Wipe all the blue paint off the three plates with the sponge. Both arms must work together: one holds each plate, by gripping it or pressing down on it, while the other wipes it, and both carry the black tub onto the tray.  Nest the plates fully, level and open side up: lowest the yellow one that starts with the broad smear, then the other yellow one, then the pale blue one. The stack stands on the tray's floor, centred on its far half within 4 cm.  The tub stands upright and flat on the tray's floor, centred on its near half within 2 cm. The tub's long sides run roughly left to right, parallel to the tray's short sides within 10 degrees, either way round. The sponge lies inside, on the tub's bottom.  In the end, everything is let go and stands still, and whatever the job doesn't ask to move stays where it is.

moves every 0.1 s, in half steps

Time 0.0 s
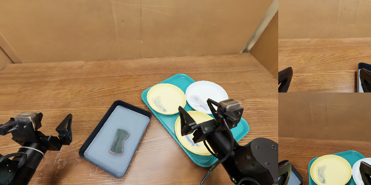C550 R538581310473502596596503527093 L436587305505511599600503495093

R503508516491496497460 L514504498494502502479
R507514531481490493460 L525508495488504502479
R512532567456478484464 L557516489475506505490
R510524591443462475482 L576508484467504508500
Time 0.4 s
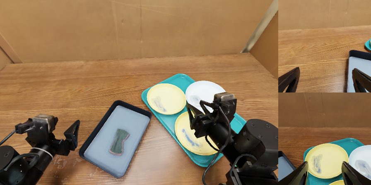C550 R542590317472526593596506527040 L446595303515526595598504483073

R508520619435446469492 L594498480459502510500
R507518629434436467500 L589492484457492511500
R513512640440432466500 L592494487457486509500
R522506652447432463500 L602494491457486502500
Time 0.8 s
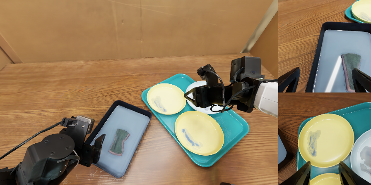C550 R545601335456574550587520546036 L466602297518559578594512469073

R531512660449434463500 L595500497465486496500
R536524663447436462500 L590508500472488490500
R526542643458444464500 L559512503486490488500
R519558621472452469500 L538510508494492487500
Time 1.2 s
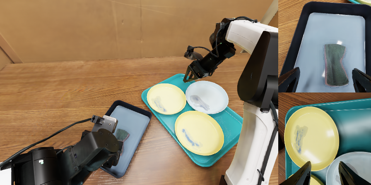C550 R550606358459591501574533559036 L477609296513573567595510470073

R507554571487468479500 L526494509502494485500
R499550544504480486500 L516490506501498489500
R497522518506490492500 L511490503502498491500
R497500509505494496500 L511490503502500493500
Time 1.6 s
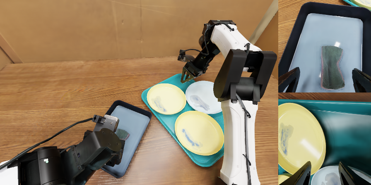C550 R550614363465594493570531565036 L478609296514573567596507472073

R496500507504496499500 L511490503502500493500
R495498510506496498500 L509490503
R495498510506496498500 L507492502
R494498508 L507494502
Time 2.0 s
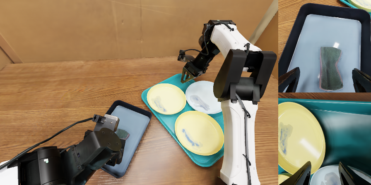C550 R550614363466594493569530565036 L479609296516572567596506472073

R494498508 L504494501
R496498507 L504494501
R499500504 L502494501
L502494501
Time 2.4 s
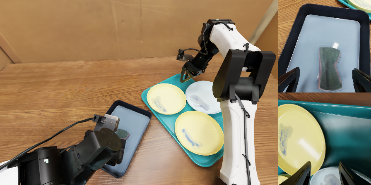C550 R550614364466594494569529567036 L479608296516572567596505472073

L502494501
L502494501
L502494501
L502496501
L502496501
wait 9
R493514498 L501512502
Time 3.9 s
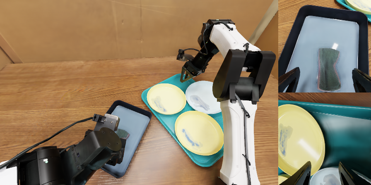C550 R550615364466594495569528567036 L480608297517571568596504472073

R489528497 L501524504
R478544490 L502556508499498502500
R469544488 L498596507496496507500
R470522490 L483620499491496513500
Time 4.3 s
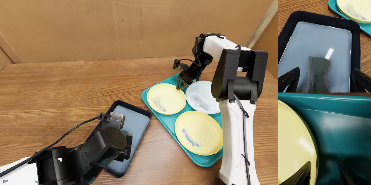C550 R547627363466594492568530567036 L485612300522567571596499472073

R477496494 L472620492491496517500
R500500500500500500500 L500500500500500500500
R500500500500500500500 L500500500
R503500503 L506486507504500493500
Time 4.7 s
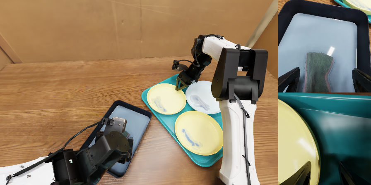C550 R547628363466594492568530567036 L486616300522567571596498472073

R502500506 L502508506
R503500503 L491518498495500506500
L493518496495500506500
R503500503 L494516495497500505500
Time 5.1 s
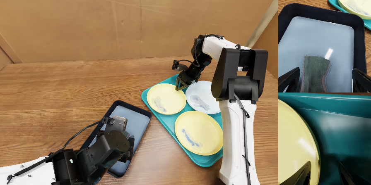C550 R547628363466594492568530567036 L486616301522567571596498472073

R503500503 L493516498497500505500
R504500505 L493514498
R502500506 L495510497
L497506497
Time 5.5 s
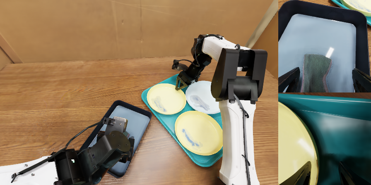C550 R547628364466594493568529567036 L486617301521567571596499472073

L496504499
L496504499
L497504497
R491494497 L488516493497500505500
R481488493502502499500 L478526490495498510500
R483488492 L469542486491498513500
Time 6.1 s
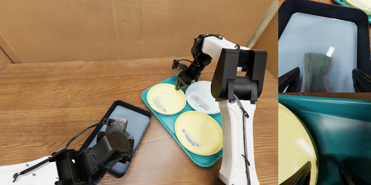C550 R547628364467594493568529568036 L485618300520568570596500472073

R485488490 L466552483492498515500
R486488489 L471554486493498512500
R486488489 L479546492496498507500
R486488489 L484528496
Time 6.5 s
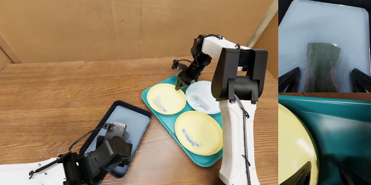C550 R546628364467594494568529567036 L483625299518571568596502473073

R486488489 L484520494498498507500
R489488493 L486512496
R495488497 L489508497
R500488500 L489506497
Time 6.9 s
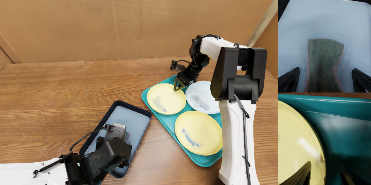C550 R544628362467594492568530567036 L483626299517572568596504473073

R503488503 L489506497
R504488505 L491504498
R502490506 L494502500
R502490506 L494500502
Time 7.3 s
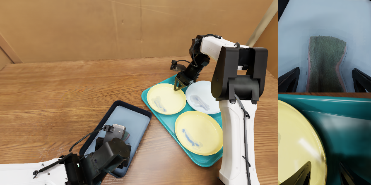C550 R544627362467594492568530567036 L482627298516572568596504473073

R501492504 L496500501
R503496503
hold
hold
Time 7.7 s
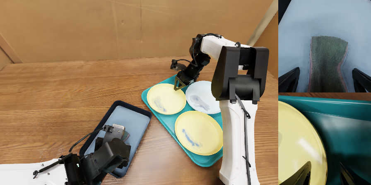C550 R544626362467594493568529567036 L481627298515572568596505473073

hold
R501500502501500502464 L500500500500500500460
R501500502501500502464 L500500500500500500460
R497496505501502502488 L500484500500500500460
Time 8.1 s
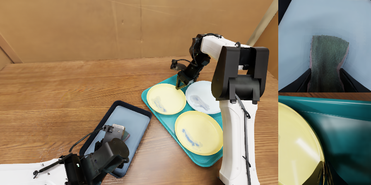C550 R544626362467594493568529567003 L481627298515572568596505473036

R493492506 L500466500499500498464
R493492506 L503420503501502496466
R496494507 L515378508504502493466
R497498503 L537354533508512483466
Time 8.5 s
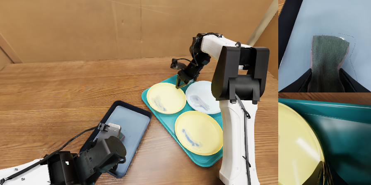C550 R544626363467594494569528567003 L477622295509576565595512473035

R497498503 L550354550510520478490
R497498503 L555394567506546486490
R497498503 L562426575504568493490
R496500501 L576448586503590495490
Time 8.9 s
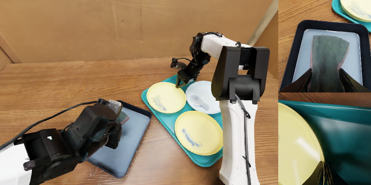C550 R544625364467594495569528567003 L481605309523572565592505461035

R496502499 L588460586501604498490
R496502499 L588472572503602495490
R496502499 L587476560508596491490
R497504497 L570486533509574489490
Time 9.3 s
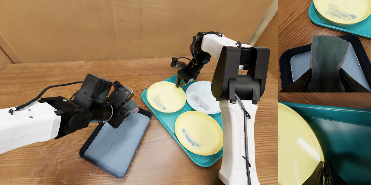C550 R544625364467594495569528567003 L489607321544576548571504429034

R497506497 L553494518511552488490
R499506496 L539484505509534489490
R499506496 L526478505507522489490
R499506498 L521474506505516490490
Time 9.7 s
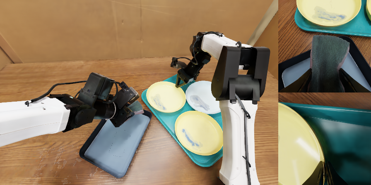C550 R544624364466594495569528567003 L492609321551575542560504420034

R499508498 L517474508505512490490
R499506498 L517474509505510490490
R499506498 L517474509505508490490
R499506498 L515476508504508493490
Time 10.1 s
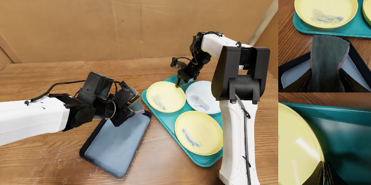C550 R544624364466594495569528567003 L493608322554573541558504418034

R499506498 L512480507503506495490
R499506498 L506488505
R499506498 L502498499
R499506498
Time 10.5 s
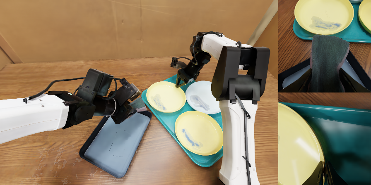C550 R544624364466594495569528567003 L495605323557571541556504417034

R499506498
R499506498
hold
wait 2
L516502512502498499490
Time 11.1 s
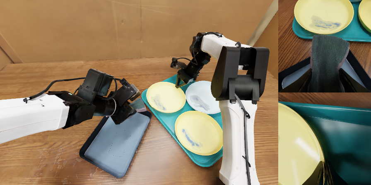C550 R544625364466594495569529566003 L495606323557572541556503417034

L531504520
L571512543507498502490
L606516562511496503490
L631522576514494504490
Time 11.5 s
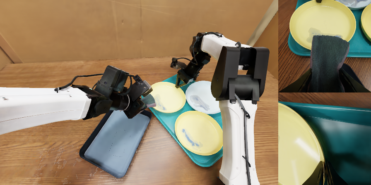C550 R544625364466594495569529566003 L505607329558570542554506416034

L633526582512492505490
L617528578512490505490
L602526570514488504490
L566542545512488505490
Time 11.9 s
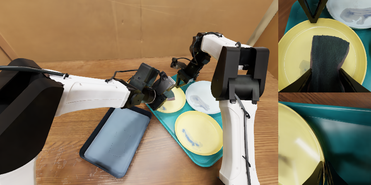C550 R544625364466594495569529566003 L528614342557569546552513416034

L541558525508490506490
L517566509504490507490
L509564503504492507490
L504536501504492505490
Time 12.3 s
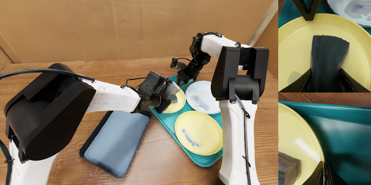C550 R544625364466594494569529566003 L532623344554569548554516417034

L501518498503494503490
L501510496501494502490
L501508496
L501510496
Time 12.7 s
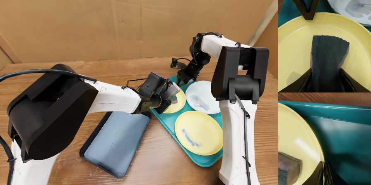C550 R544625363466594494569529566003 L532624345553569549554517418034

L501510496
L501510496
L499510496
L483512505494498495490
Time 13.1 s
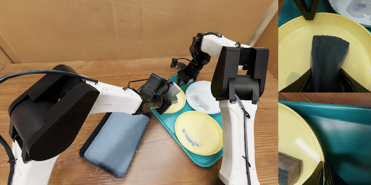C550 R544625363466594494569529566003 L533624345552568551556518419034

L469512514490500488490
L459512525480502483490
L444516537469504480490
L454516547465504481490
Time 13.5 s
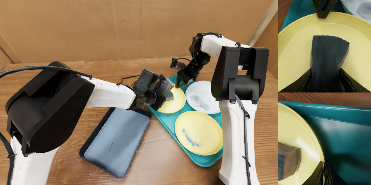C550 R544626364466594495569529567003 L527624350557568547558507419034

L471510550466506483490
R500496500 L488508537473506487490
R500494500 L495504525481506491490
R498494501 L495504512488504495490
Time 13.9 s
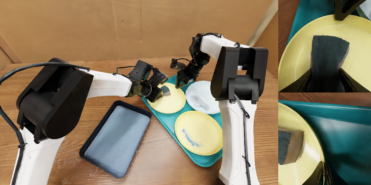C550 R544626364467594494569528566003 L526624357560570538557495418034

R498494501 L493504506493502496490
R498494501 L499508475503502491490
R498494501 L507512446514500483490
R499496502 L506520421519500494490
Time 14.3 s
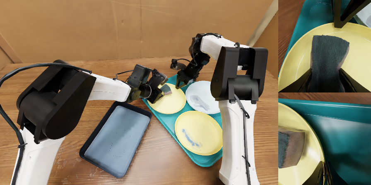C550 R544626363468594493569528567003 L527624356566561545557499418034

R497492503 L503518412520498511490
R496490507 L514514427518498524490
R495490506 L523516437516498533490
R495490506 L519514453509500531490
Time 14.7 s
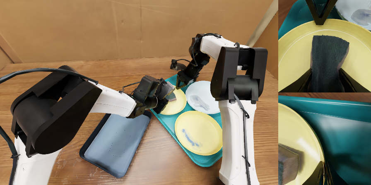C550 R545626363468594493568528568003 L532625347559560553559513420034

R495492506 L511512466506502527490
R495492506 L502510479501504518490
R495492506 L497508482502504512490
R495492504 L495494485497506509490
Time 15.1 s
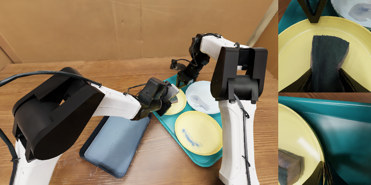C550 R544626363467594493568529568003 L533625345554563555559518422034

R497492503 L495480485492508509490
R497492503 L493444490483508505490
R501494502 L492408494477508501490
R504500499503500495498 L490388495479508494490
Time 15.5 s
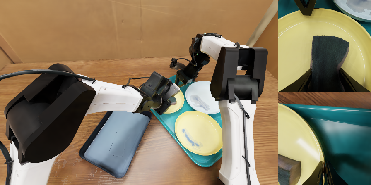C550 R542625363462592494569533565003 L531623342548575545557513419034

R511508495502498487498 L486372502487506485490
R516510489502496485498 L460374493496504480490
R519508488501494483498 L437380477504504480490
R518506490501492483498 L403398447506504484490
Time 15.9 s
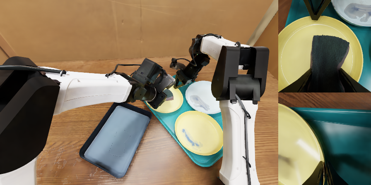C550 R542626363462592495570533563003 L523611340551575542558506419034

R518506490501492483498 L383422428502506487490
R519506492501492483498 L375436423502508491490
R518506490501492483498 L377438422503508491490
R519506492502492485498 L400456432506510492490
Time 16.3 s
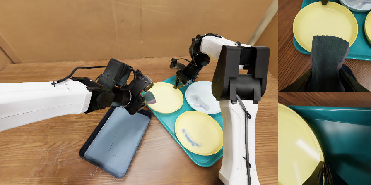C550 R542625363462593494571532563003 L504604330552574542560504420034

R517508495502492487498 L420478440506512492490
R516508497501492489498 L452504458503512495490
R510508497500494492498 L475518472503512495490
R506506498 L492506481505510494490
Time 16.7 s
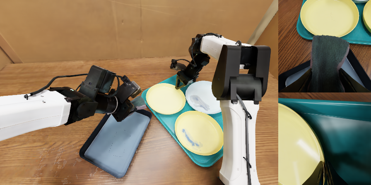C550 R544626362468595494570527566003 L495605324554573542559504419034

R502504501 L495496485503508495490
L494492487501508496490
L495490489503508495490
L495488489503508495490
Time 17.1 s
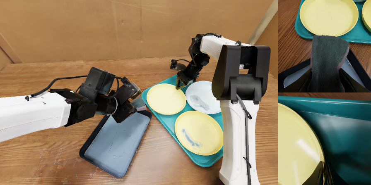C550 R544626362469595494570527566003 L495605323554573542558503419034

L495490489503506497490
L495488491503506497490
L498488494
R498504501 L499492498
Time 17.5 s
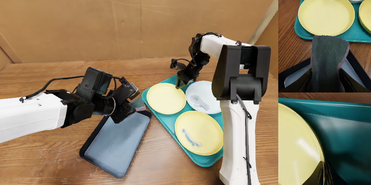C550 R544626363469595495570526567003 L494604323557571541556504417034

R498506499
R497506497
R497506497
R497506497
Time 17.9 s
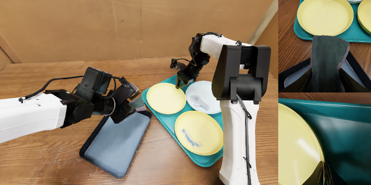C550 R544626363469595495570526567003 L494604322557571541555504417034

R497506497499500502520
R497506497499500502520
R499506496498500501513
R501506498
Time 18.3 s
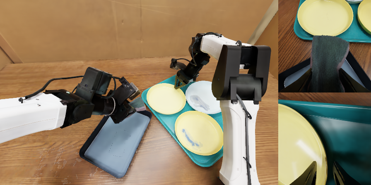C550 R544625363468595496570527567021 L494604322557571541555504417034

R501508498
R501508498
R508490498
R515472500
R530440504
R546414507506502500500
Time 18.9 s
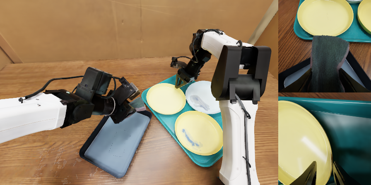C550 R544620361468594491569530565021 L494604322557571541555504417034

R563426481508508500514
R579448458510514499514
R592460408506520500507
R597448385510524499500
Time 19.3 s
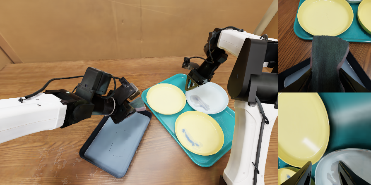C550 R554617353466594491573532560035 L494604322557571541555504417034

R602444372512526498500
R603452369512526498500
R599464368510524499500
R595470370510524499500
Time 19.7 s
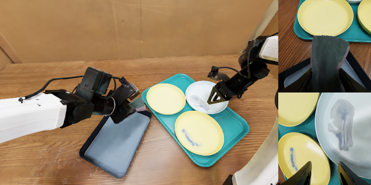C550 R572611328464593498583533544035 L494604322557571541555504417034

R573486395510518497500
R553500418511512495500
R521518452509504495500
R502526472507500496500
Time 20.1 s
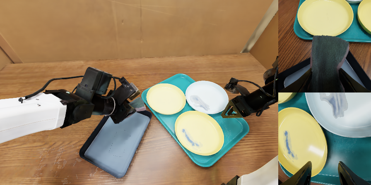C550 R579614316463593503587533538035 L494604322557571541555504417034

R498514488507498494500
R502498493505500494500
R505488496507500494500
R508488498507500494500
R508488498507500494500
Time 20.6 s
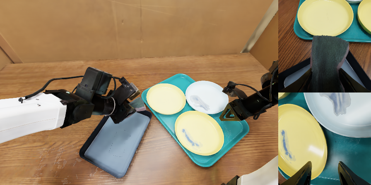C550 R578616315463593503586533538035 L494604322557571541555504417034

R508488498507500494500
R505490496505500494500
R505494496
R503498497
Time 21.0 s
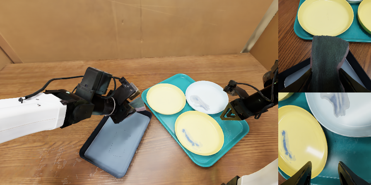C550 R579615315465594506587530539035 L494604322557571541555504417034

R503502497
R503502497
R504500499
hold
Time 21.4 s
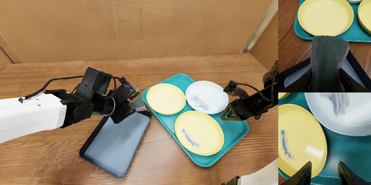C550 R579615315466594505587530539035 L494604322557571541555504417034

hold
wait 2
R497510503
R492522502
R484538503
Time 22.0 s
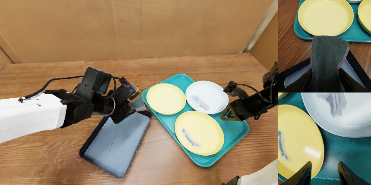C550 R579617316467594507588528540035 L494604322557571541555504417034

R477550499
R475548499
R472546496493500506500
R474540497492502507500
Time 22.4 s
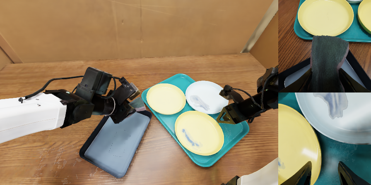C550 R578622316469594509588525541035 L494604322557571541555504417034

R474540495492502507500
R475534495490502507500
R479528492490502507500
R484522494490502507500
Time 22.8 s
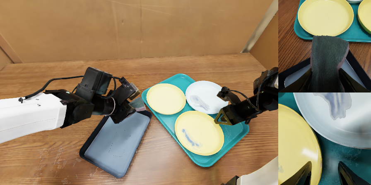C550 R577624316469595509588525540035 L494604322557571541555504417034

R484520494492502507500
R484520496492500507500
R484520494492500507500
R486516496493500506500
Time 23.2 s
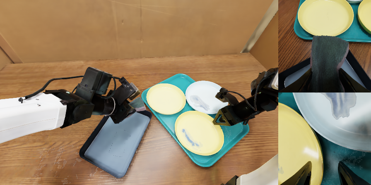C550 R576626316467594506587528540035 L494604322557571541555504417034

R491508498
R496504499499502502465
R496502501501500502465
R496500501501500502488
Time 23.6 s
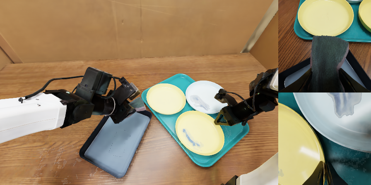C550 R575626316466594505587529539002 L494604322557571541555504417034

hold
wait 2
R498484501
R500466500
R498440509
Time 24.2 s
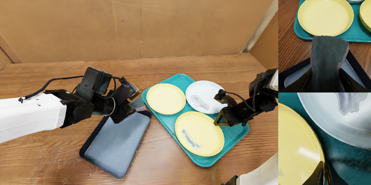C550 R574626314464593502587532538002 L494604322557571541555504417034

R500414521506500498498
R491418561513496494498
R476434588517494493498
R451454615513492494498
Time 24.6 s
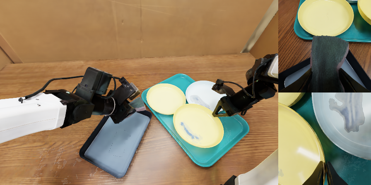C550 R570617322466594503585530543002 L494604322557571541555504417034

R433470626506492498498
R423484634502492501498
R423486634502494501498
R426482630502496501498 L510488491500490500490
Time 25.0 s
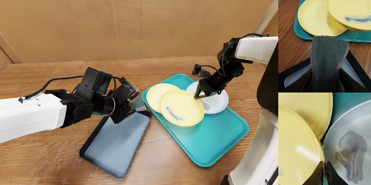C550 R557616343466594500581529551002 L494604322556571541556504417034

R428480630502496501498 L521476479500482500490
R444494606504496501498 L536468466499470498490
R459508581 L545468455498460499490
R483520542 L528498469496462499490
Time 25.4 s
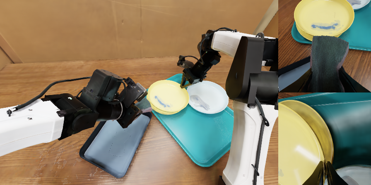C550 R547619358466594499579529554002 L501598316553571547563504423034

R497524524 L509522489496468499490
R503510516 L495526504498478501490
R503500512 L492528500497486503490
R504498505 L497524497497492503490
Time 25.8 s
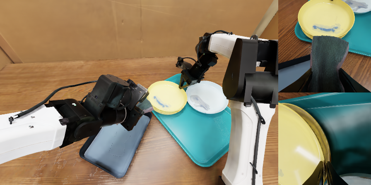C550 R546621360466594499579529553002 L501599316548570553571504430034

R504498505 L501522496497496503490
R504498505 L502522493
R504498505 L502522493
R504498505 L503520495
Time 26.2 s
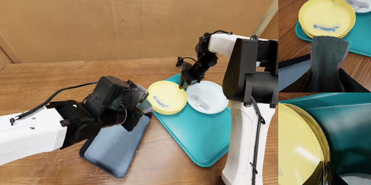C550 R546621360466594499579529553002 L501600316547570553572504431034

R504498505 L501516498
R504498505 L501512498
R502496506 L499506498
R501496504
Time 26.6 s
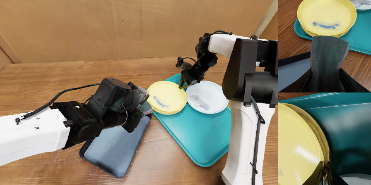C550 R546622360466594499579529553002 L501601316546571553572504431034

R501496504
R501494504
R499494504
R499496504
R499496504
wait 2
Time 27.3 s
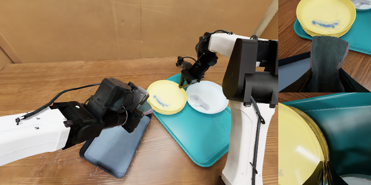C550 R546621360466594500579529554002 L501601316546571552572504431034

hold
hold
L513502515
L524506531498500499490
L553508568496500495490
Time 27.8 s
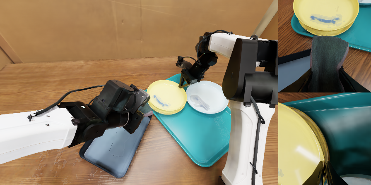C550 R546621361466594500579529554002 L502606317544574550572504431034

L584494607498500488490
L605486636501500483490
L607490643499500482490
L595494630497500482490
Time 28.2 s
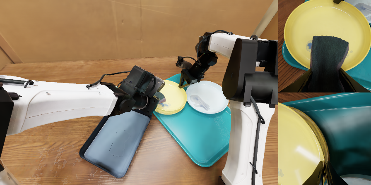C550 R546621361466594500579529553002 L518610337547573550573500431034

L584496613495502483490
L552516578494502485490
L531534554494502487490
L514540531495502491490
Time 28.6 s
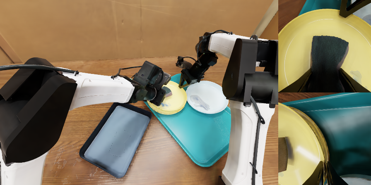C550 R547621361466594500580529553002 L525618348549573547573495431034

L508534527497502490490
L506512521498500492490
R498492501 L501508516496500495490
R496492501 L500504515
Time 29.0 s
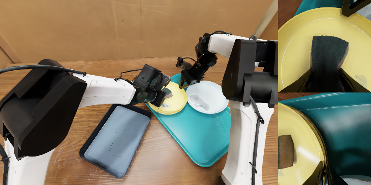C550 R547622361467594500580528553002 L527620349551572547572494431034

R496492501 L500502515
R496492499 L500502515
R496492501 L500502513
R496492499 L497502509
R496492499 L497502505
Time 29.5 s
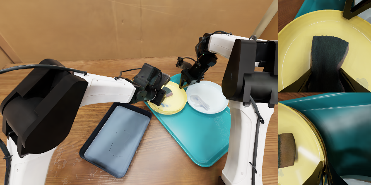C550 R547622361467594500580528553002 L527620351552571546572492431034

R496492499 L504504486505500503490
R498494499 L512508469512500507490
R498494499 L525510451521500515490
R499494498 L532512432524500526490
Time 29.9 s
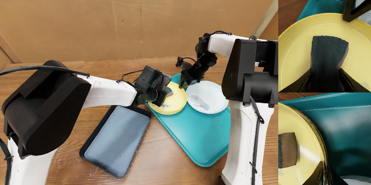C550 R547622361467594500579528554002 L528621350550569553574498432034

R498494499 L543508429522502531490
R496492499 L550502435518502532490
R496492499 L538500453512502528490
R496494499 L533496471510502520490
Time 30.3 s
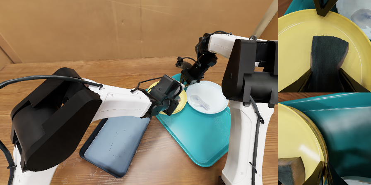C550 R546622361465594500579529554002 L536621342541571557573513432034

R500496500 L518502484508502512490
R504498499 L509504487507502508490
R506498498 L479508500509504495490
R506498498 L454512514514506483490
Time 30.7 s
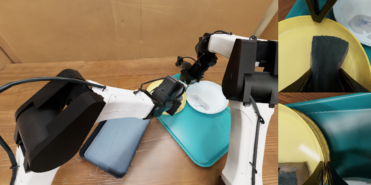C550 R546621361464593501579530554002 L538620343544566561573513433034

R506500498 L437518512500506479490
R505502496 L422518513484506482490
R505500496 L433514522473504485490
R503500497 L447514526467504489490
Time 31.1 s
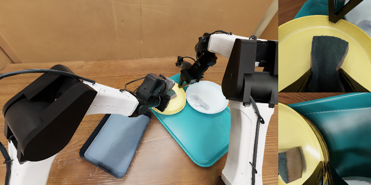C550 R546622361465594501580529552003 L530621348555563555571499430034

R503500497501494498498 L463508522472502496490
L473508521479500498490
L488510508487500500490
L496510499
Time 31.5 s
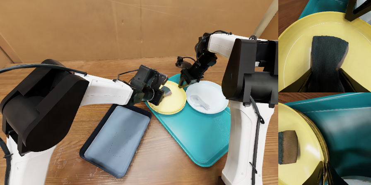C550 R546622361466594501580529553003 L526621352556568548572490431034

L498494494499500504490
L499478496500500508490
L502444493505498517490
L509410489511500524490
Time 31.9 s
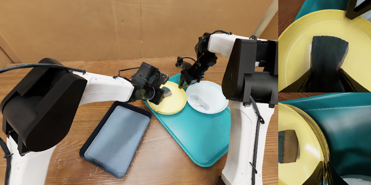C550 R546622360466594500579529554003 L526620351552573544572490431034

R502506506 L504390484518498524490
R502512508502504499498 L503374480524500518490
R504516505 L484372461525502507490
R504520501 L467374445527502498490
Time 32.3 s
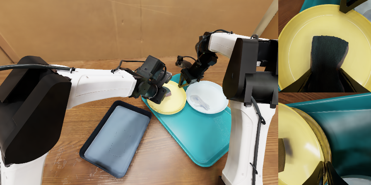C550 R546620361465594501578529555003 L523612345543579545573499432034

R506520500496504495498 L437388414524502495490
R507520502496504495498 L424410393520502496490
R509520502496504495498 L417426383516504497490
R507520502496504495498 L419430382517504495490
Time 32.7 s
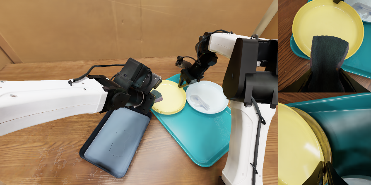C550 R545620361464593501579529555003 L510602329544576547573500432034

R507520502496502495498 L434446403517502495490
R508520498496502495498 L449466421515502495490
R506518498 L471494452512502497490
R505518496 L483512470510502499490
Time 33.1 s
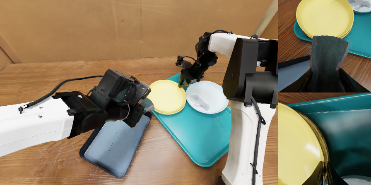C550 R546621361466594502580528554003 L502600318546574550573501431034

R503516495 L491504484510500499490
R501514496 L494494487508500500490
R501514496 L497484490510502499490
R499512496 L499482490510502499490
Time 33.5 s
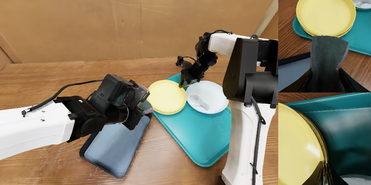C550 R547621361467594502580527554003 L501602317546574550573501432034

R499512496 L499482490510502499490
R499510496 L499482490510502499490
R499508498 L498482492508500500490
L498486499506500500490
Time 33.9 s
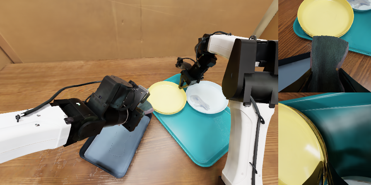C550 R546623361467594500580528553003 L501600316546572552573502431034

L498494501
hold
hold
hold
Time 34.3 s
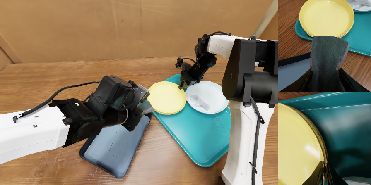C550 R546623361467594500580528553003 L501600316546572552573503432034

hold
R498498501501500502520
R498498501501500502520
R498498501501500502513
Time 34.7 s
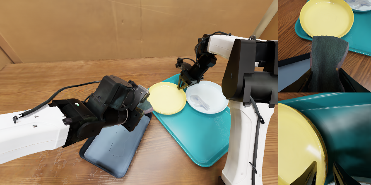C550 R546623361467594500580528553021 L501600316546572552573504431034

hold
hold
hold
R506484500
R513472500
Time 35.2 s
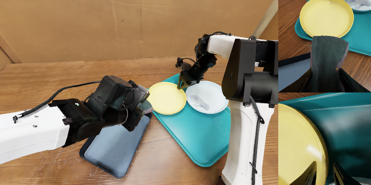C550 R546623360466594499580529553021 L501600316546572552573504431034

R528440504
R543412510
R567414507507508496514
R584432500506514492514
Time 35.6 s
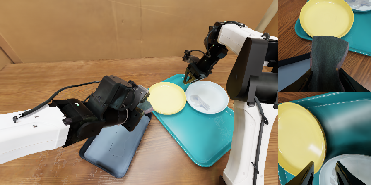C550 R553612359466594499582530549031 L501600316546572552573504431034

R612452483500524487507
R635456477501530483500
R654456469500536479500
R659450465501538477500
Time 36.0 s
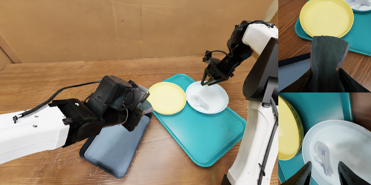C550 R574611355468595499590530532035 L501600316546572552573504431034

R653444467501538475500
R645440469503536474500
R613462479503530476500
R584488481500524479500
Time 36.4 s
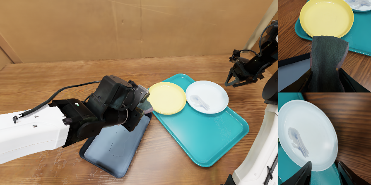C550 R595607351476597504596523514035 L501600316546572552573504431034

R545508489497514484500
R517518493498508488500
R506510492498504492500
R503492491498502492500
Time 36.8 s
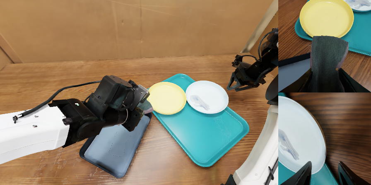C550 R598613350478598503597521510035 L501600316546572552573504431034

R506478498502502491500
R506478498502502491500
R506478498502502491500
R506478498502500491500
R506478498502500491500
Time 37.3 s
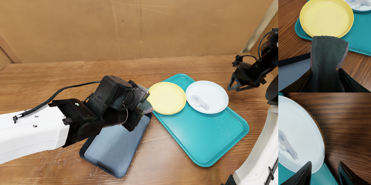C550 R599613350480598503598520509035 L501600316546572552573504431034

R502478499502500493500
R500482500
R498490501
hold
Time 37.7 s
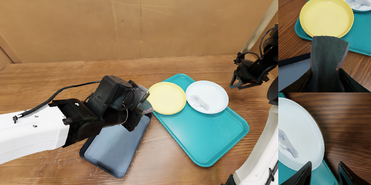C550 R599610350483598504598517509035 L501600316546572552573504431034

R498504499
R498504501
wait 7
R496514501
R494528502
R488544503
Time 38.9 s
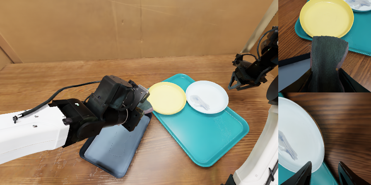C550 R599613350483598504598517509035 L501600316546572552573504431034

R486550502
R486544502
R489534499
R492526500
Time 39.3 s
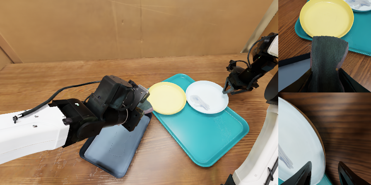C550 R597620350483598503598517509035 L501600316546572552573504431034

R494522500
R496512501
R498504501
hold
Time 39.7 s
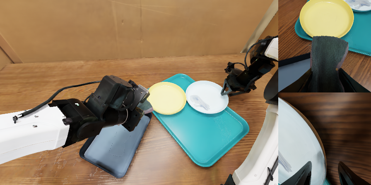C550 R596622350482598503598517509035 L501600316546572552573504431034

hold
hold
hold
hold
hold
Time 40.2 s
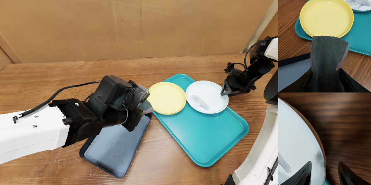C550 R596623350482598503598517509035 L501600316546572552573504431034

R501498502500500500465
R501498502501500502465
R501498502500500500488
hold
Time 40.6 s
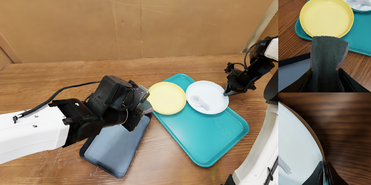C550 R596623350482598503598517509003 L501600316546572552573504431034

hold
hold
R513490502
R528482502
R535462504
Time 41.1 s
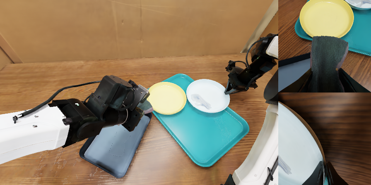C550 R597619351483598504598517509003 L501600316546572552573504431034

R536456502
R516464499499498502498
R494478500497496503498
R449500505494492508498
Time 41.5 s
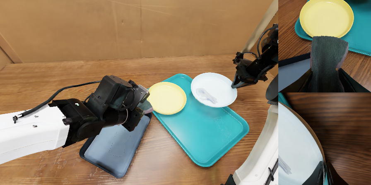C550 R598610351483599505598516509003 L501600316546572552573504431034

R413512509494488508498
R374516512493486511498
R356512507491486513498
R357498511496490514498
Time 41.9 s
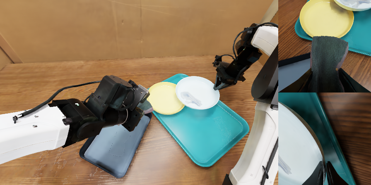C550 R579614352480598496596521518003 L501600316546572552573504431034

R360490513498492513498
R363492509498494513498
R365496509496494516498
R395508504496498514498
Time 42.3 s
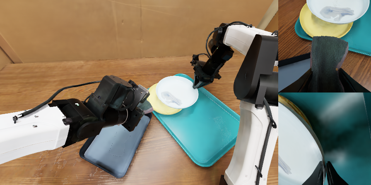C550 R557614354476597492593525525003 L501600316546572552573504431034

R424518504497500511498
R460532499497504509498
R482540495496504507498
R491534492493504506498
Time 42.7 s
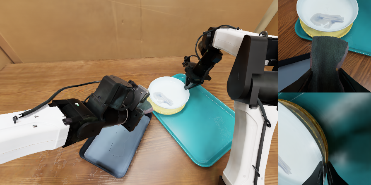C550 R551617355474596493593526526003 L501600316546572552573504431034

R491522490493502506498
R493516492495502506498
R493518492495502506498
R491516492495502506498
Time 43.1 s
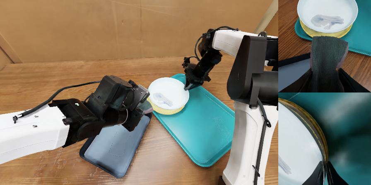C550 R550618355474596493593527525003 L501600316546572552573504431034

R491514492495502506498
R494510493495500506498
R494508495
R498508499
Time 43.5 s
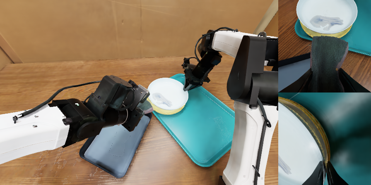C550 R550619354472596492593529525003 L501600316546572552573504431034

R499508498
R501508498
R502508499
R502506499
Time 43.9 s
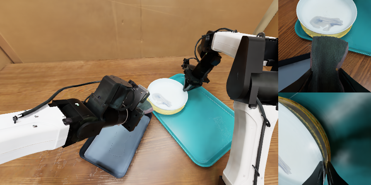C550 R549620354472596491592530524003 L501600316546572552573504431034

hold
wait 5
L514502511
L528504523502500501490
L565512558507500502490
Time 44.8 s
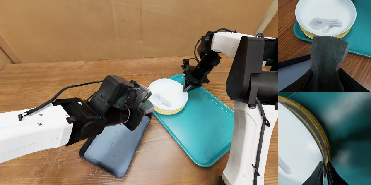C550 R549620354472595491592530525003 L502600317546572552572504431034

L596518584512500505490
L613524606513498509490
L617528611514498512490
L604526605516498512490
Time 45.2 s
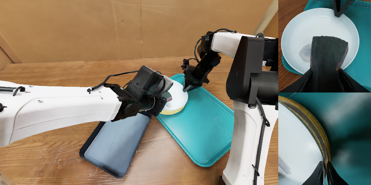C550 R549620354472595491592530525003 L524604334546569556571509431034

L590530592516498512490
L558550560512498511490
L534570538508496512490
L516578518506498513490
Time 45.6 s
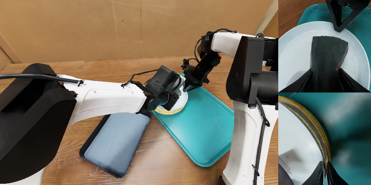C550 R549620354472595491592530525003 L534612342543568559571515431034

L510572512505498511490
L503544510505498509490
L498528507502498508490
L495520506502498508490
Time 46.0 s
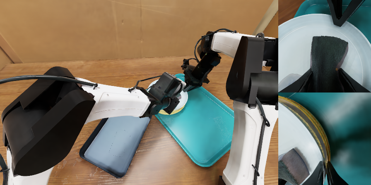C550 R549620354472595491592530525003 L535617343542568560571517432034

L497518505502498506490
L497518505502500506490
L497518505
L499516504
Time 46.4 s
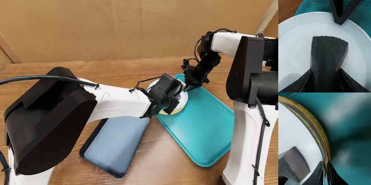C550 R549620354472596491592529525003 L535618343541568561571518432034

L499510504
L482512510497500497490
L466512512495500489490
L451512519484502480490
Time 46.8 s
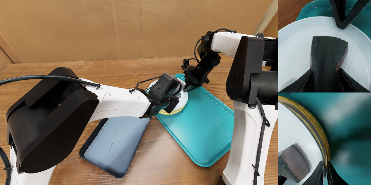C550 R550620354472596491592529525003 L535617345543565562571517432034

L431516527472502477490
L434510536468502476490
R496496499 L439508539467502479490
R496496499 L456506528470500484490
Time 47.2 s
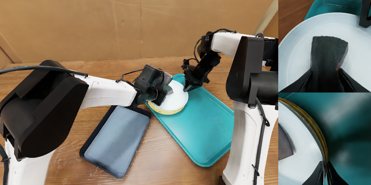C550 R550620355473596492593528525003 L526618353550567554572503430034

R496496499 L473506521475500487490
R496496499 L490510507483502491490
R498498499 L496512499485502492490
L510514470499500490490
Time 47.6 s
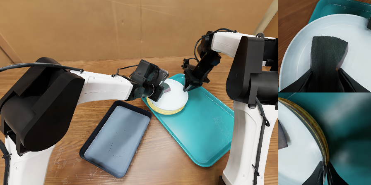C550 R550620355473596491593529525003 L525617356553567552571498430034

L523520443512498486490
L522528427517496501490
L524528412515496516490
R491496505504504505498 L528516427512496526490
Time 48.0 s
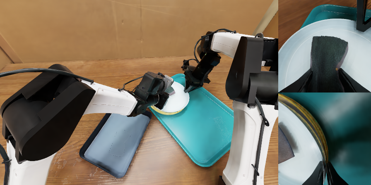C550 R551621354475596490593527527003 L529618350553558562573506432034

R489494505504506507498 L531514443508498533490
R488494503502506506498 L522512462500498529490
R489494497500506506498 L518508476498500521490
R494494495499504502498 L509510487498500513490
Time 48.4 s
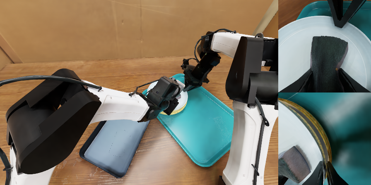C550 R549620355471595491592530526003 L536618344543562565572520433034

R500498494 L501516489498500507490
R507498494 L497508490493500504490
R509498495 L495494489488502503490
R510496497 L491458492480502497490
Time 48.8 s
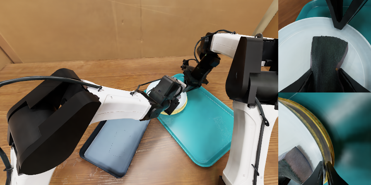C550 R548621354470595490592532523003 L535618344540566564571521433034

R509494502503498495498 L489420497474502491490
R508500500501498496498 L487394491475502485490
R508506500497498497498 L484370496482500476490
R506510500 L466372477492498473490
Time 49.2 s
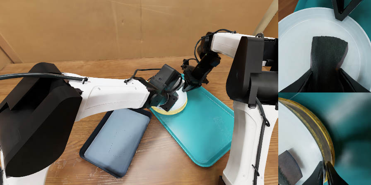C550 R548620354470595491592532523003 L531612342538576553570514430034

R506512500 L447384455496498474490
R507512502 L414408421496498480490
R507512502 L395432406495498485490
R507512502 L387444400494498485490
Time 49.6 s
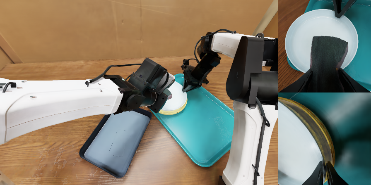C550 R548620354470595490592532523003 L518600330542574553571510430034

R505512503 L387446402495498485490
R505512503 L407462417495500485490
R505514503 L425486429497500488490
R506518498 L452516452493500492490
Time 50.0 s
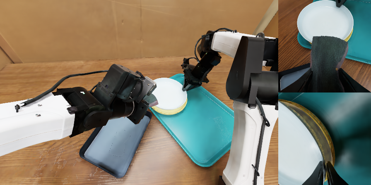C550 R548619355470595491592531523003 L504595318544571554572508431034

R505518496 L472532469494500493490
R505516496 L485520484494500493490
R503510497 L487508485494500493490
R502504499 L488500489496500493490
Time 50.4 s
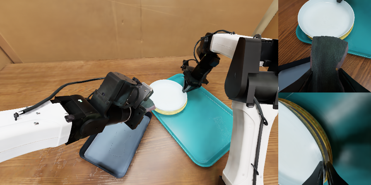C550 R549621354471595489592531523003 L503598317544572554572508431034

L488502489496500493490
L488500489496500493490
L490500486494500493490
L493496490496500495490
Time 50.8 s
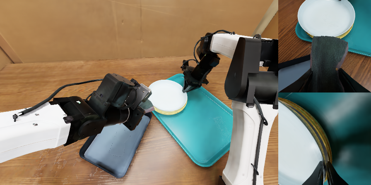C550 R549621354471595489592531524003 L502599316545572553572506431034

L498492492
L496498495
L497502497
L498504499
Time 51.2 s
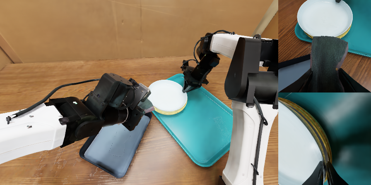C550 R549621354471595489592531524003 L502597316547571553572504431034

hold
hold
R500500500500500500520 L486504494
R500500500500500500520 L473508487
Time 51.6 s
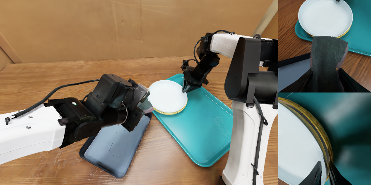C550 R549621354471595489592531524014 L500598315546572552572504431034

R506484500502500499513 L441516472500496500490
R513472502 L417524458
R513446502503498495500 L414536455502496499490
R514428504506498492500 L423544458
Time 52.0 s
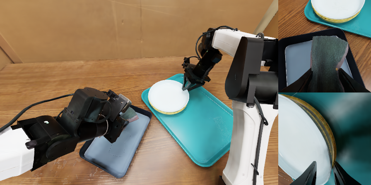C550 R550616354471595488592531524021 L486603308544572554576502435034

R479438492511490482528 L457544475
R446450481519484472528 L480542487503504503490
R400452457524476455514 L499524498503506503490
R368450443528474446500 L502516499501506504490
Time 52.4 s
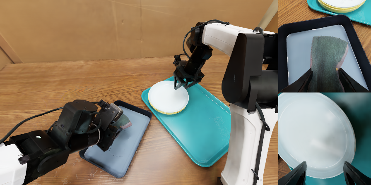C550 R538612350486599493591515537049 L481608305544571555577502436034

R364454434530476439500 L502510501501504504490
R374464435531480435500 L502508501
R407482446530488439500 L502510501
R432494462530494447500 L502508501
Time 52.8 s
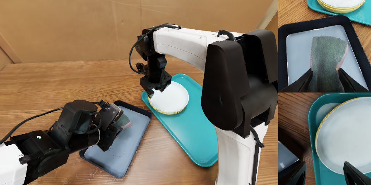C550 R512610338515599505581485557049 L482609305544571555576502435034

R475508480525502463500 L502508501
R505518496520508477500 L502506499
R523518501512510486500
R523508499507508489500
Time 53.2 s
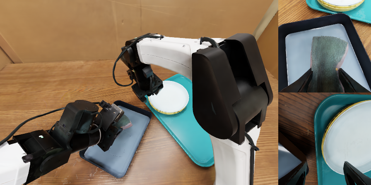C550 R509613337525596512578473556049 L482609305544572554576503435034

R516500499506506492500
R513498500507506494500
R512500498505506496500
R512500498505506496500
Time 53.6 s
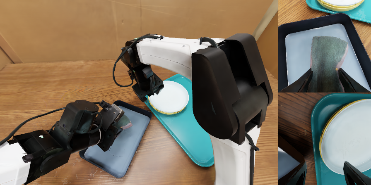C550 R510613337527595513579471554049 L482609305544572554575503434034

R510498497503504497500
R506492500
R502492501
R500492500
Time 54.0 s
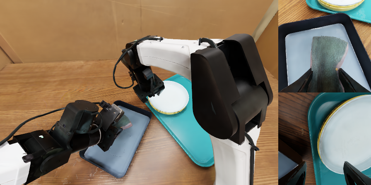C550 R511614337529595513579469553049 L482609305544572554575503434034

R500490500
R498490501
R498492501
hold
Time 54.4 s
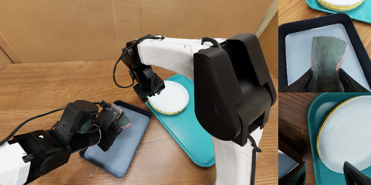C550 R511613337528595514579469552049 L482609305544572554575503434034

hold
hold
R506516500500496500500 L501516502
R511530501500494500500 L501534502
R521550500498490499500 L499570498498498501490
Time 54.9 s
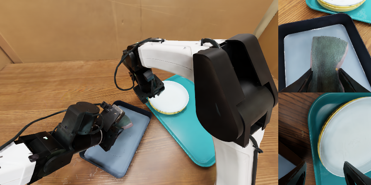C550 R511616337527595516579469553049 L482612306545570556576504435034

R527562500497488497500 L496594495496496501490
R528556502497490497500 L493586490493496504490
R523542501494492495500 L492568488493498506490
R513524502495494497500 L499530496
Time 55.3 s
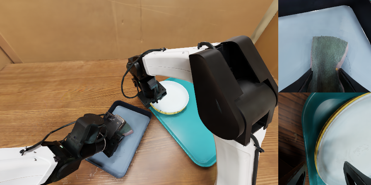C550 R514623337526595517577469555049 L482625305544571555576504435034

R509516502497496497500 L500512500
R508516498495496497500 L499504498
R510516497495498497500
R508514498495498497500 L499502498498498501527
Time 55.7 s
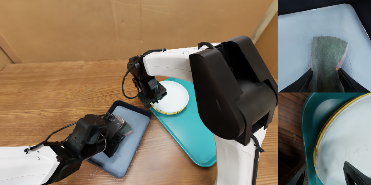C550 R514623338526595517577469556049 L482626306544571555576504435035

R508514498 L499502498498498501527
R506512498 L499502498498498501522
R504512499
R503512497
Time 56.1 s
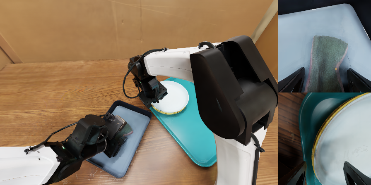C550 R515624338526595517576469556049 L482626305543571555576504435059

R501512498
R501512498
R501508498
R513506509 L501480502
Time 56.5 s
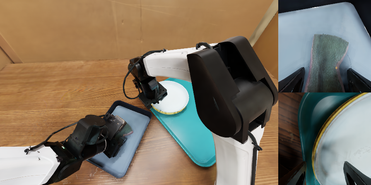C550 R515625337527595516576469557049 L481627305542572554576504436059

R526504517 L501462502
R542504529 L505408509505500496500
R550504535 L512364519510500493500
R548502536 L511350522518516497500
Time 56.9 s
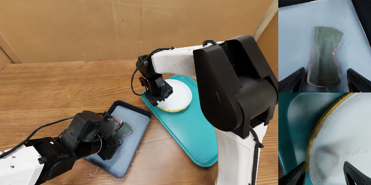C550 R523626341527595515577469556049 L479618301539578549576503435059

R542500536 L500368513517532508500
R521496527502494501524 L475416485513562530473
R504492522504494501524 L462442470511586543473
R492488515505496503511 L457454461512608548487
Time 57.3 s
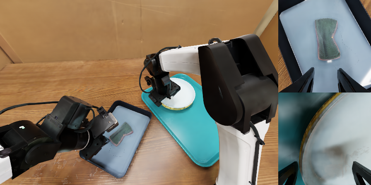C550 R528627343528595514576469557073 L471611295532588534556512418033

R489488514505498503500 L459456460515620550500
R486474510 L458460463515626550500
R482458510 L454466464515626552500
R473422502505498503500 L452480472514616548500
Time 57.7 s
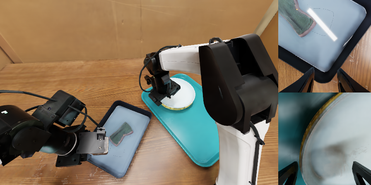C550 R528625343528595513576470558073 L461609283518597513497514401033

R465392496506498505500 L452496479514604546500
R441392484502484514500 L469506495514576531500
R424396477499472523500 L482518503512552519500
R403422454482450537460 L490516503509530510500
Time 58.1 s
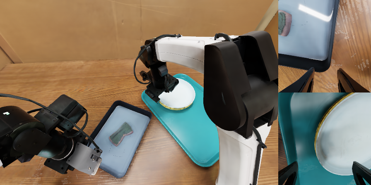C550 R522615339526596508571475566063 L455611280506599512461514409033

R387446436468432547460 L494512500504518505500
R388472433467428550480 L501502502504512501500
R394488438469432549500 L503500503504508499500
R420502455477452536500 L502500501504508499500
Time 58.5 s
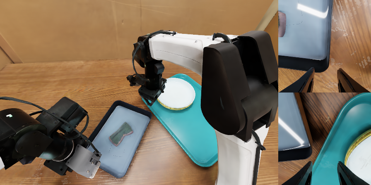C550 R510612329507600497549500587033 L454612280504599513457513411033

R443514471485468525500 L502500501501506498500
R463514482491482517500
R475508487493490512500 L502498501
R481502485494494508500 L504498501
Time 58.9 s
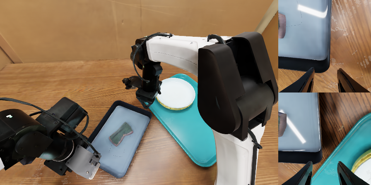C550 R507613328501600493541506591033 L454612280505599513454514412033

R485502486495496506500
R485502486495498506500
R485502486495498506500
R488502487497498505500
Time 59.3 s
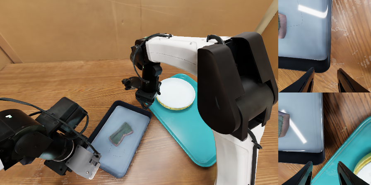C550 R506614327500600492540508591033 L454612280505599514454514412033

R491500492
R494498495
R498494501
R498494501
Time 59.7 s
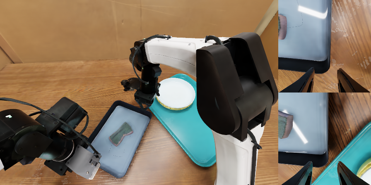C550 R505614325498600490539509591033 L454612280506599513454514412033

R501494502
R501494502
R501494502
R501494502
R501496502
R501496502
R501496502
R501510502 L500514500
R499524502 L500526500
R501544498 L496550495
R501560496 L493566492
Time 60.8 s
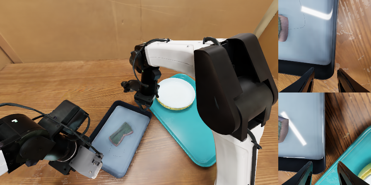C550 R504618327497600493539507592033 L455617281508598516455518413033

R504558493 L492562488495500506500
R504554493493500496500 L492548486495500506500
R505542490492500494500 L491528492
R506536492492500494500 L492516494495500506500
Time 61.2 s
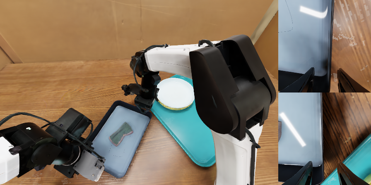C550 R504622327496600494539507592033 L455623281507599515455517413033

R505530490493500496500 L492508494
R504528493493500496500 L493506496
R504526493493500496500 L493506496
R504526493493500496500 L494506495
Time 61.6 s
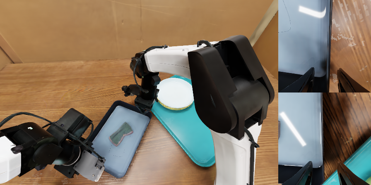C550 R504624326497600493539508592033 L455624280507599514455516412033

R505522494494500495500 L495504497
R503512495 L495504497
R501504498499500498467 L495502497501500502467
R502502499500500500467 L496502499501500502467
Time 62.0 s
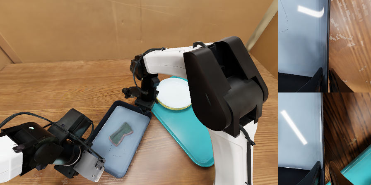C550 R505625326498600491539509592006 L455624280506599514454515412007

R502502499500500500490 L496502499501500502490
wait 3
R502484501 L500482500
R502466501 L499464498
R505432503 L503430503
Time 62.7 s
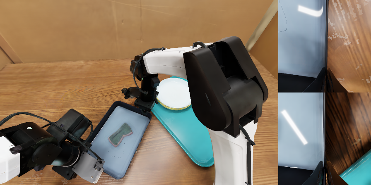C550 R504625323497599487538513591003 L454622278506599511454513412003

R507398510 L510400512
R536380523512506498498 L532392532510504497498
R563376529518510499498 L555394544514508498498
R614394525521518500498 L592414556515516495498
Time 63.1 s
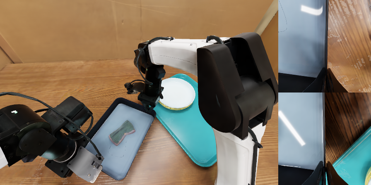C550 R510614322497598482541517589002 L458609278505600508451509413003

R647412523522524498498 L616434561515520495498
R667432509518528497498 L633450561511524495498
R673444501513528496498 L639458553507526494498
R674450496511528495498 L643462551507526494498
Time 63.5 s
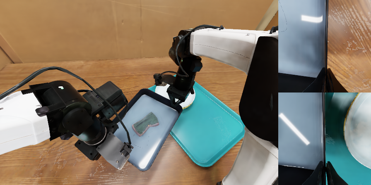C550 R535607323494599486554515583002 L478604287506599510439512422003

R675452494513528494498 L645464551507526494498
R675458492513528494498 L646468550505526494498
R674462488511528495498 L646470550504526493498
R671466485511528495498 L648474550504528493498
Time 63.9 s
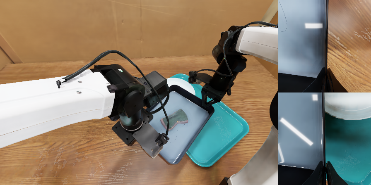C550 R563606321492599488567514573002 L501603295507599511427513432003

R666468484510528493498 L650476547504526493498
R665470486508526493498 L650478549503526491498
R665472493508524491498 L653482551503524491498
R637488499508520491498 L632496542501520489498
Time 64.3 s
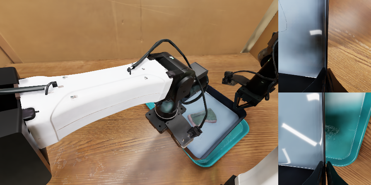C550 R589606318490599491578514561002 L523603303509599510417513446003

R614498497506516492498 L610508534501516489498
R573522501506508492498 L571528521500508492498
R545540510506504492498 L546546515502504491498
R523542506505500494498 L523550508500500494498
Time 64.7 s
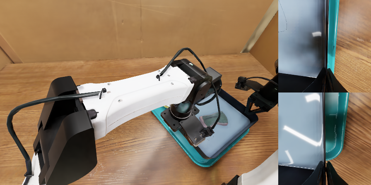C550 R600611317491599492581512557002 L533609306510599510414514450003

R513542502 L515546500
R510520499 L510524497
R510502499 L510506497
R511490501 L512496498
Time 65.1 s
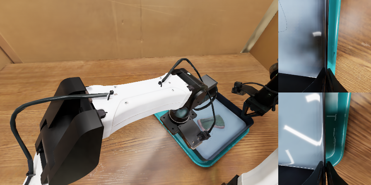C550 R600618317491599492581512557002 L533616306510599510414514451003

R511488501 L512494498
R511488501 L510494499
R511488501 L510494499
R509490502 L510494499
R507488504 L512494498
R507490504 L510494499
R507490504 L510494499
R507490504 L510494499
R506490505 L508494500
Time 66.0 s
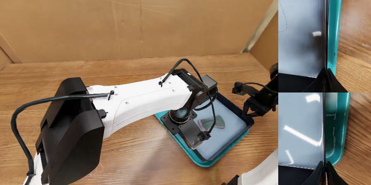C550 R600618317491599491581512557002 L533616306511599509414514451003

R504490505 L508492500
R504490505 L508492500
R504490505 L506492500
R504490505 L506492500
R502492506 L506492500
R501492504 L506494500
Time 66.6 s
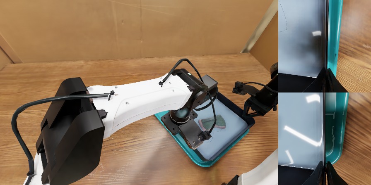C550 R601618317492599492581511557002 L534616306511599509414514450003

R501494504 L504494501
L502494499
L501496498
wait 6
R499510502 L501508502
R499520504 L500518506498502499498
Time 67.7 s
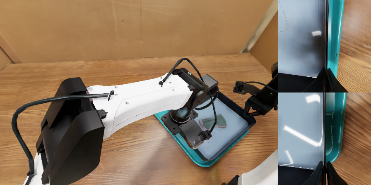C550 R601617317493599492581510557003 L534616306512599510414515450003

R498534507498502501498 L498532507
R498546507 L498546507
R494552500495502504498 L492548502
R488560493492502507498 L487548498495502504498
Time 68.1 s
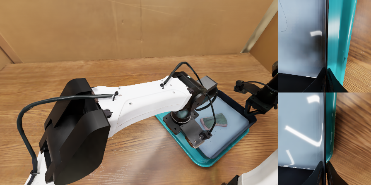C550 R603618319497600495581505558003 L537618308515598511415519450003

R483558491490502509498 L481540493493502506498
R482554489490504509498 L481536493492502507498
R482548489490504509498 L481530493493502506498
R482546489490502509498 L481528493493502506498
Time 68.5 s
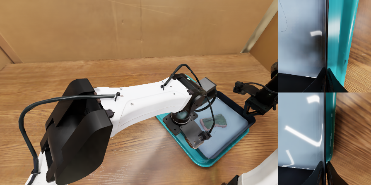C550 R604619320497600495581505558003 L537620308515598511415519450003

R482546489490504509498 L481528493493502506498
R482546489490502509498 L481528493493502506498
R483538491492504509538 L482524495493502506538
R488522495495504506538 L487514500497502503538
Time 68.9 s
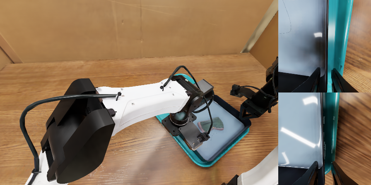C550 R603624320496600494582507557028 L536622306516599506415517449028

R489508491495502506522 L487510506504502505522
R488506489493500506500 L482510510507502510500
R491506490495498504500 L482510510507502510500
R493506492 L484506511509502510500
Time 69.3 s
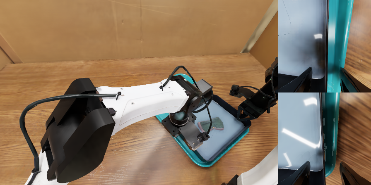C550 R602625320494600494582508556039 L536622306516599505416517449039

R496484493 L486490508507502508500
R498466494 L487472506504502507500
R502426501 L495430506
R513388515507500496500 L510386512507502496500
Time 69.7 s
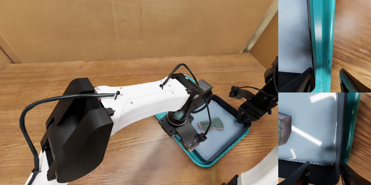C550 R599621316489598486582517555039 L532619305508600504414509449039

R518384526512500492500 L522382518509502489500
R518396526516498489500 L522400517511502488500
R516428520516498489500 L514436512508502491500
R513448517514498490500 L512460511508502491500
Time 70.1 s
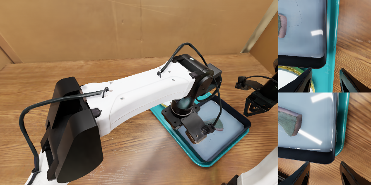C550 R600611317490599487582516555039 L534608306510599506414512450039

R513458515514498490500 L511472509506500492500
R513460515512498492500 L509474508505500494500
R513460515512498492500 L506476507505500494500
R513460515514498490500 L509474508507500494500
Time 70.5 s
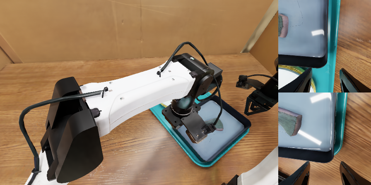C550 R601609318491599488582514555039 L534607306511599506414512450039

R509468510512498492500 L506478507505500494500
R506478507507500494500 L506478505505500494500
R506492505 L503480503
L503484503
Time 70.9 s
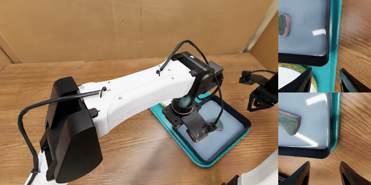C550 R602606319494600492582510556039 L534606307512599507414514450039

L502488501
L502494501
hold
hold
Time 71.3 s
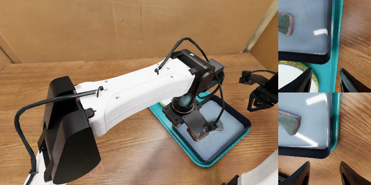C550 R602606319494600492582510556039 L534604307513599508415515450039

hold
hold
hold
hold
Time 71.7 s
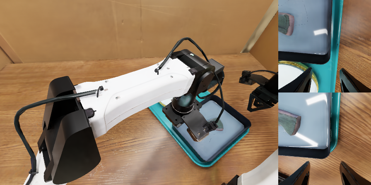C550 R602606319494600492582510556039 L534604307513599508415515450039

hold
hold
hold
hold
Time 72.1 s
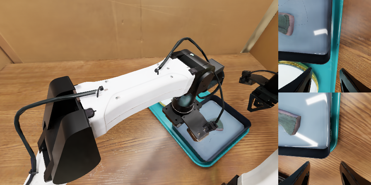C550 R602606319494600492582509556039 L534604307513599508415515450039

hold
hold
hold
hold
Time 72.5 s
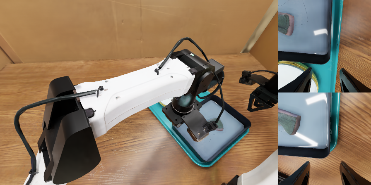C550 R602606319494600492582509556039 L534604307513599508415515450039

done
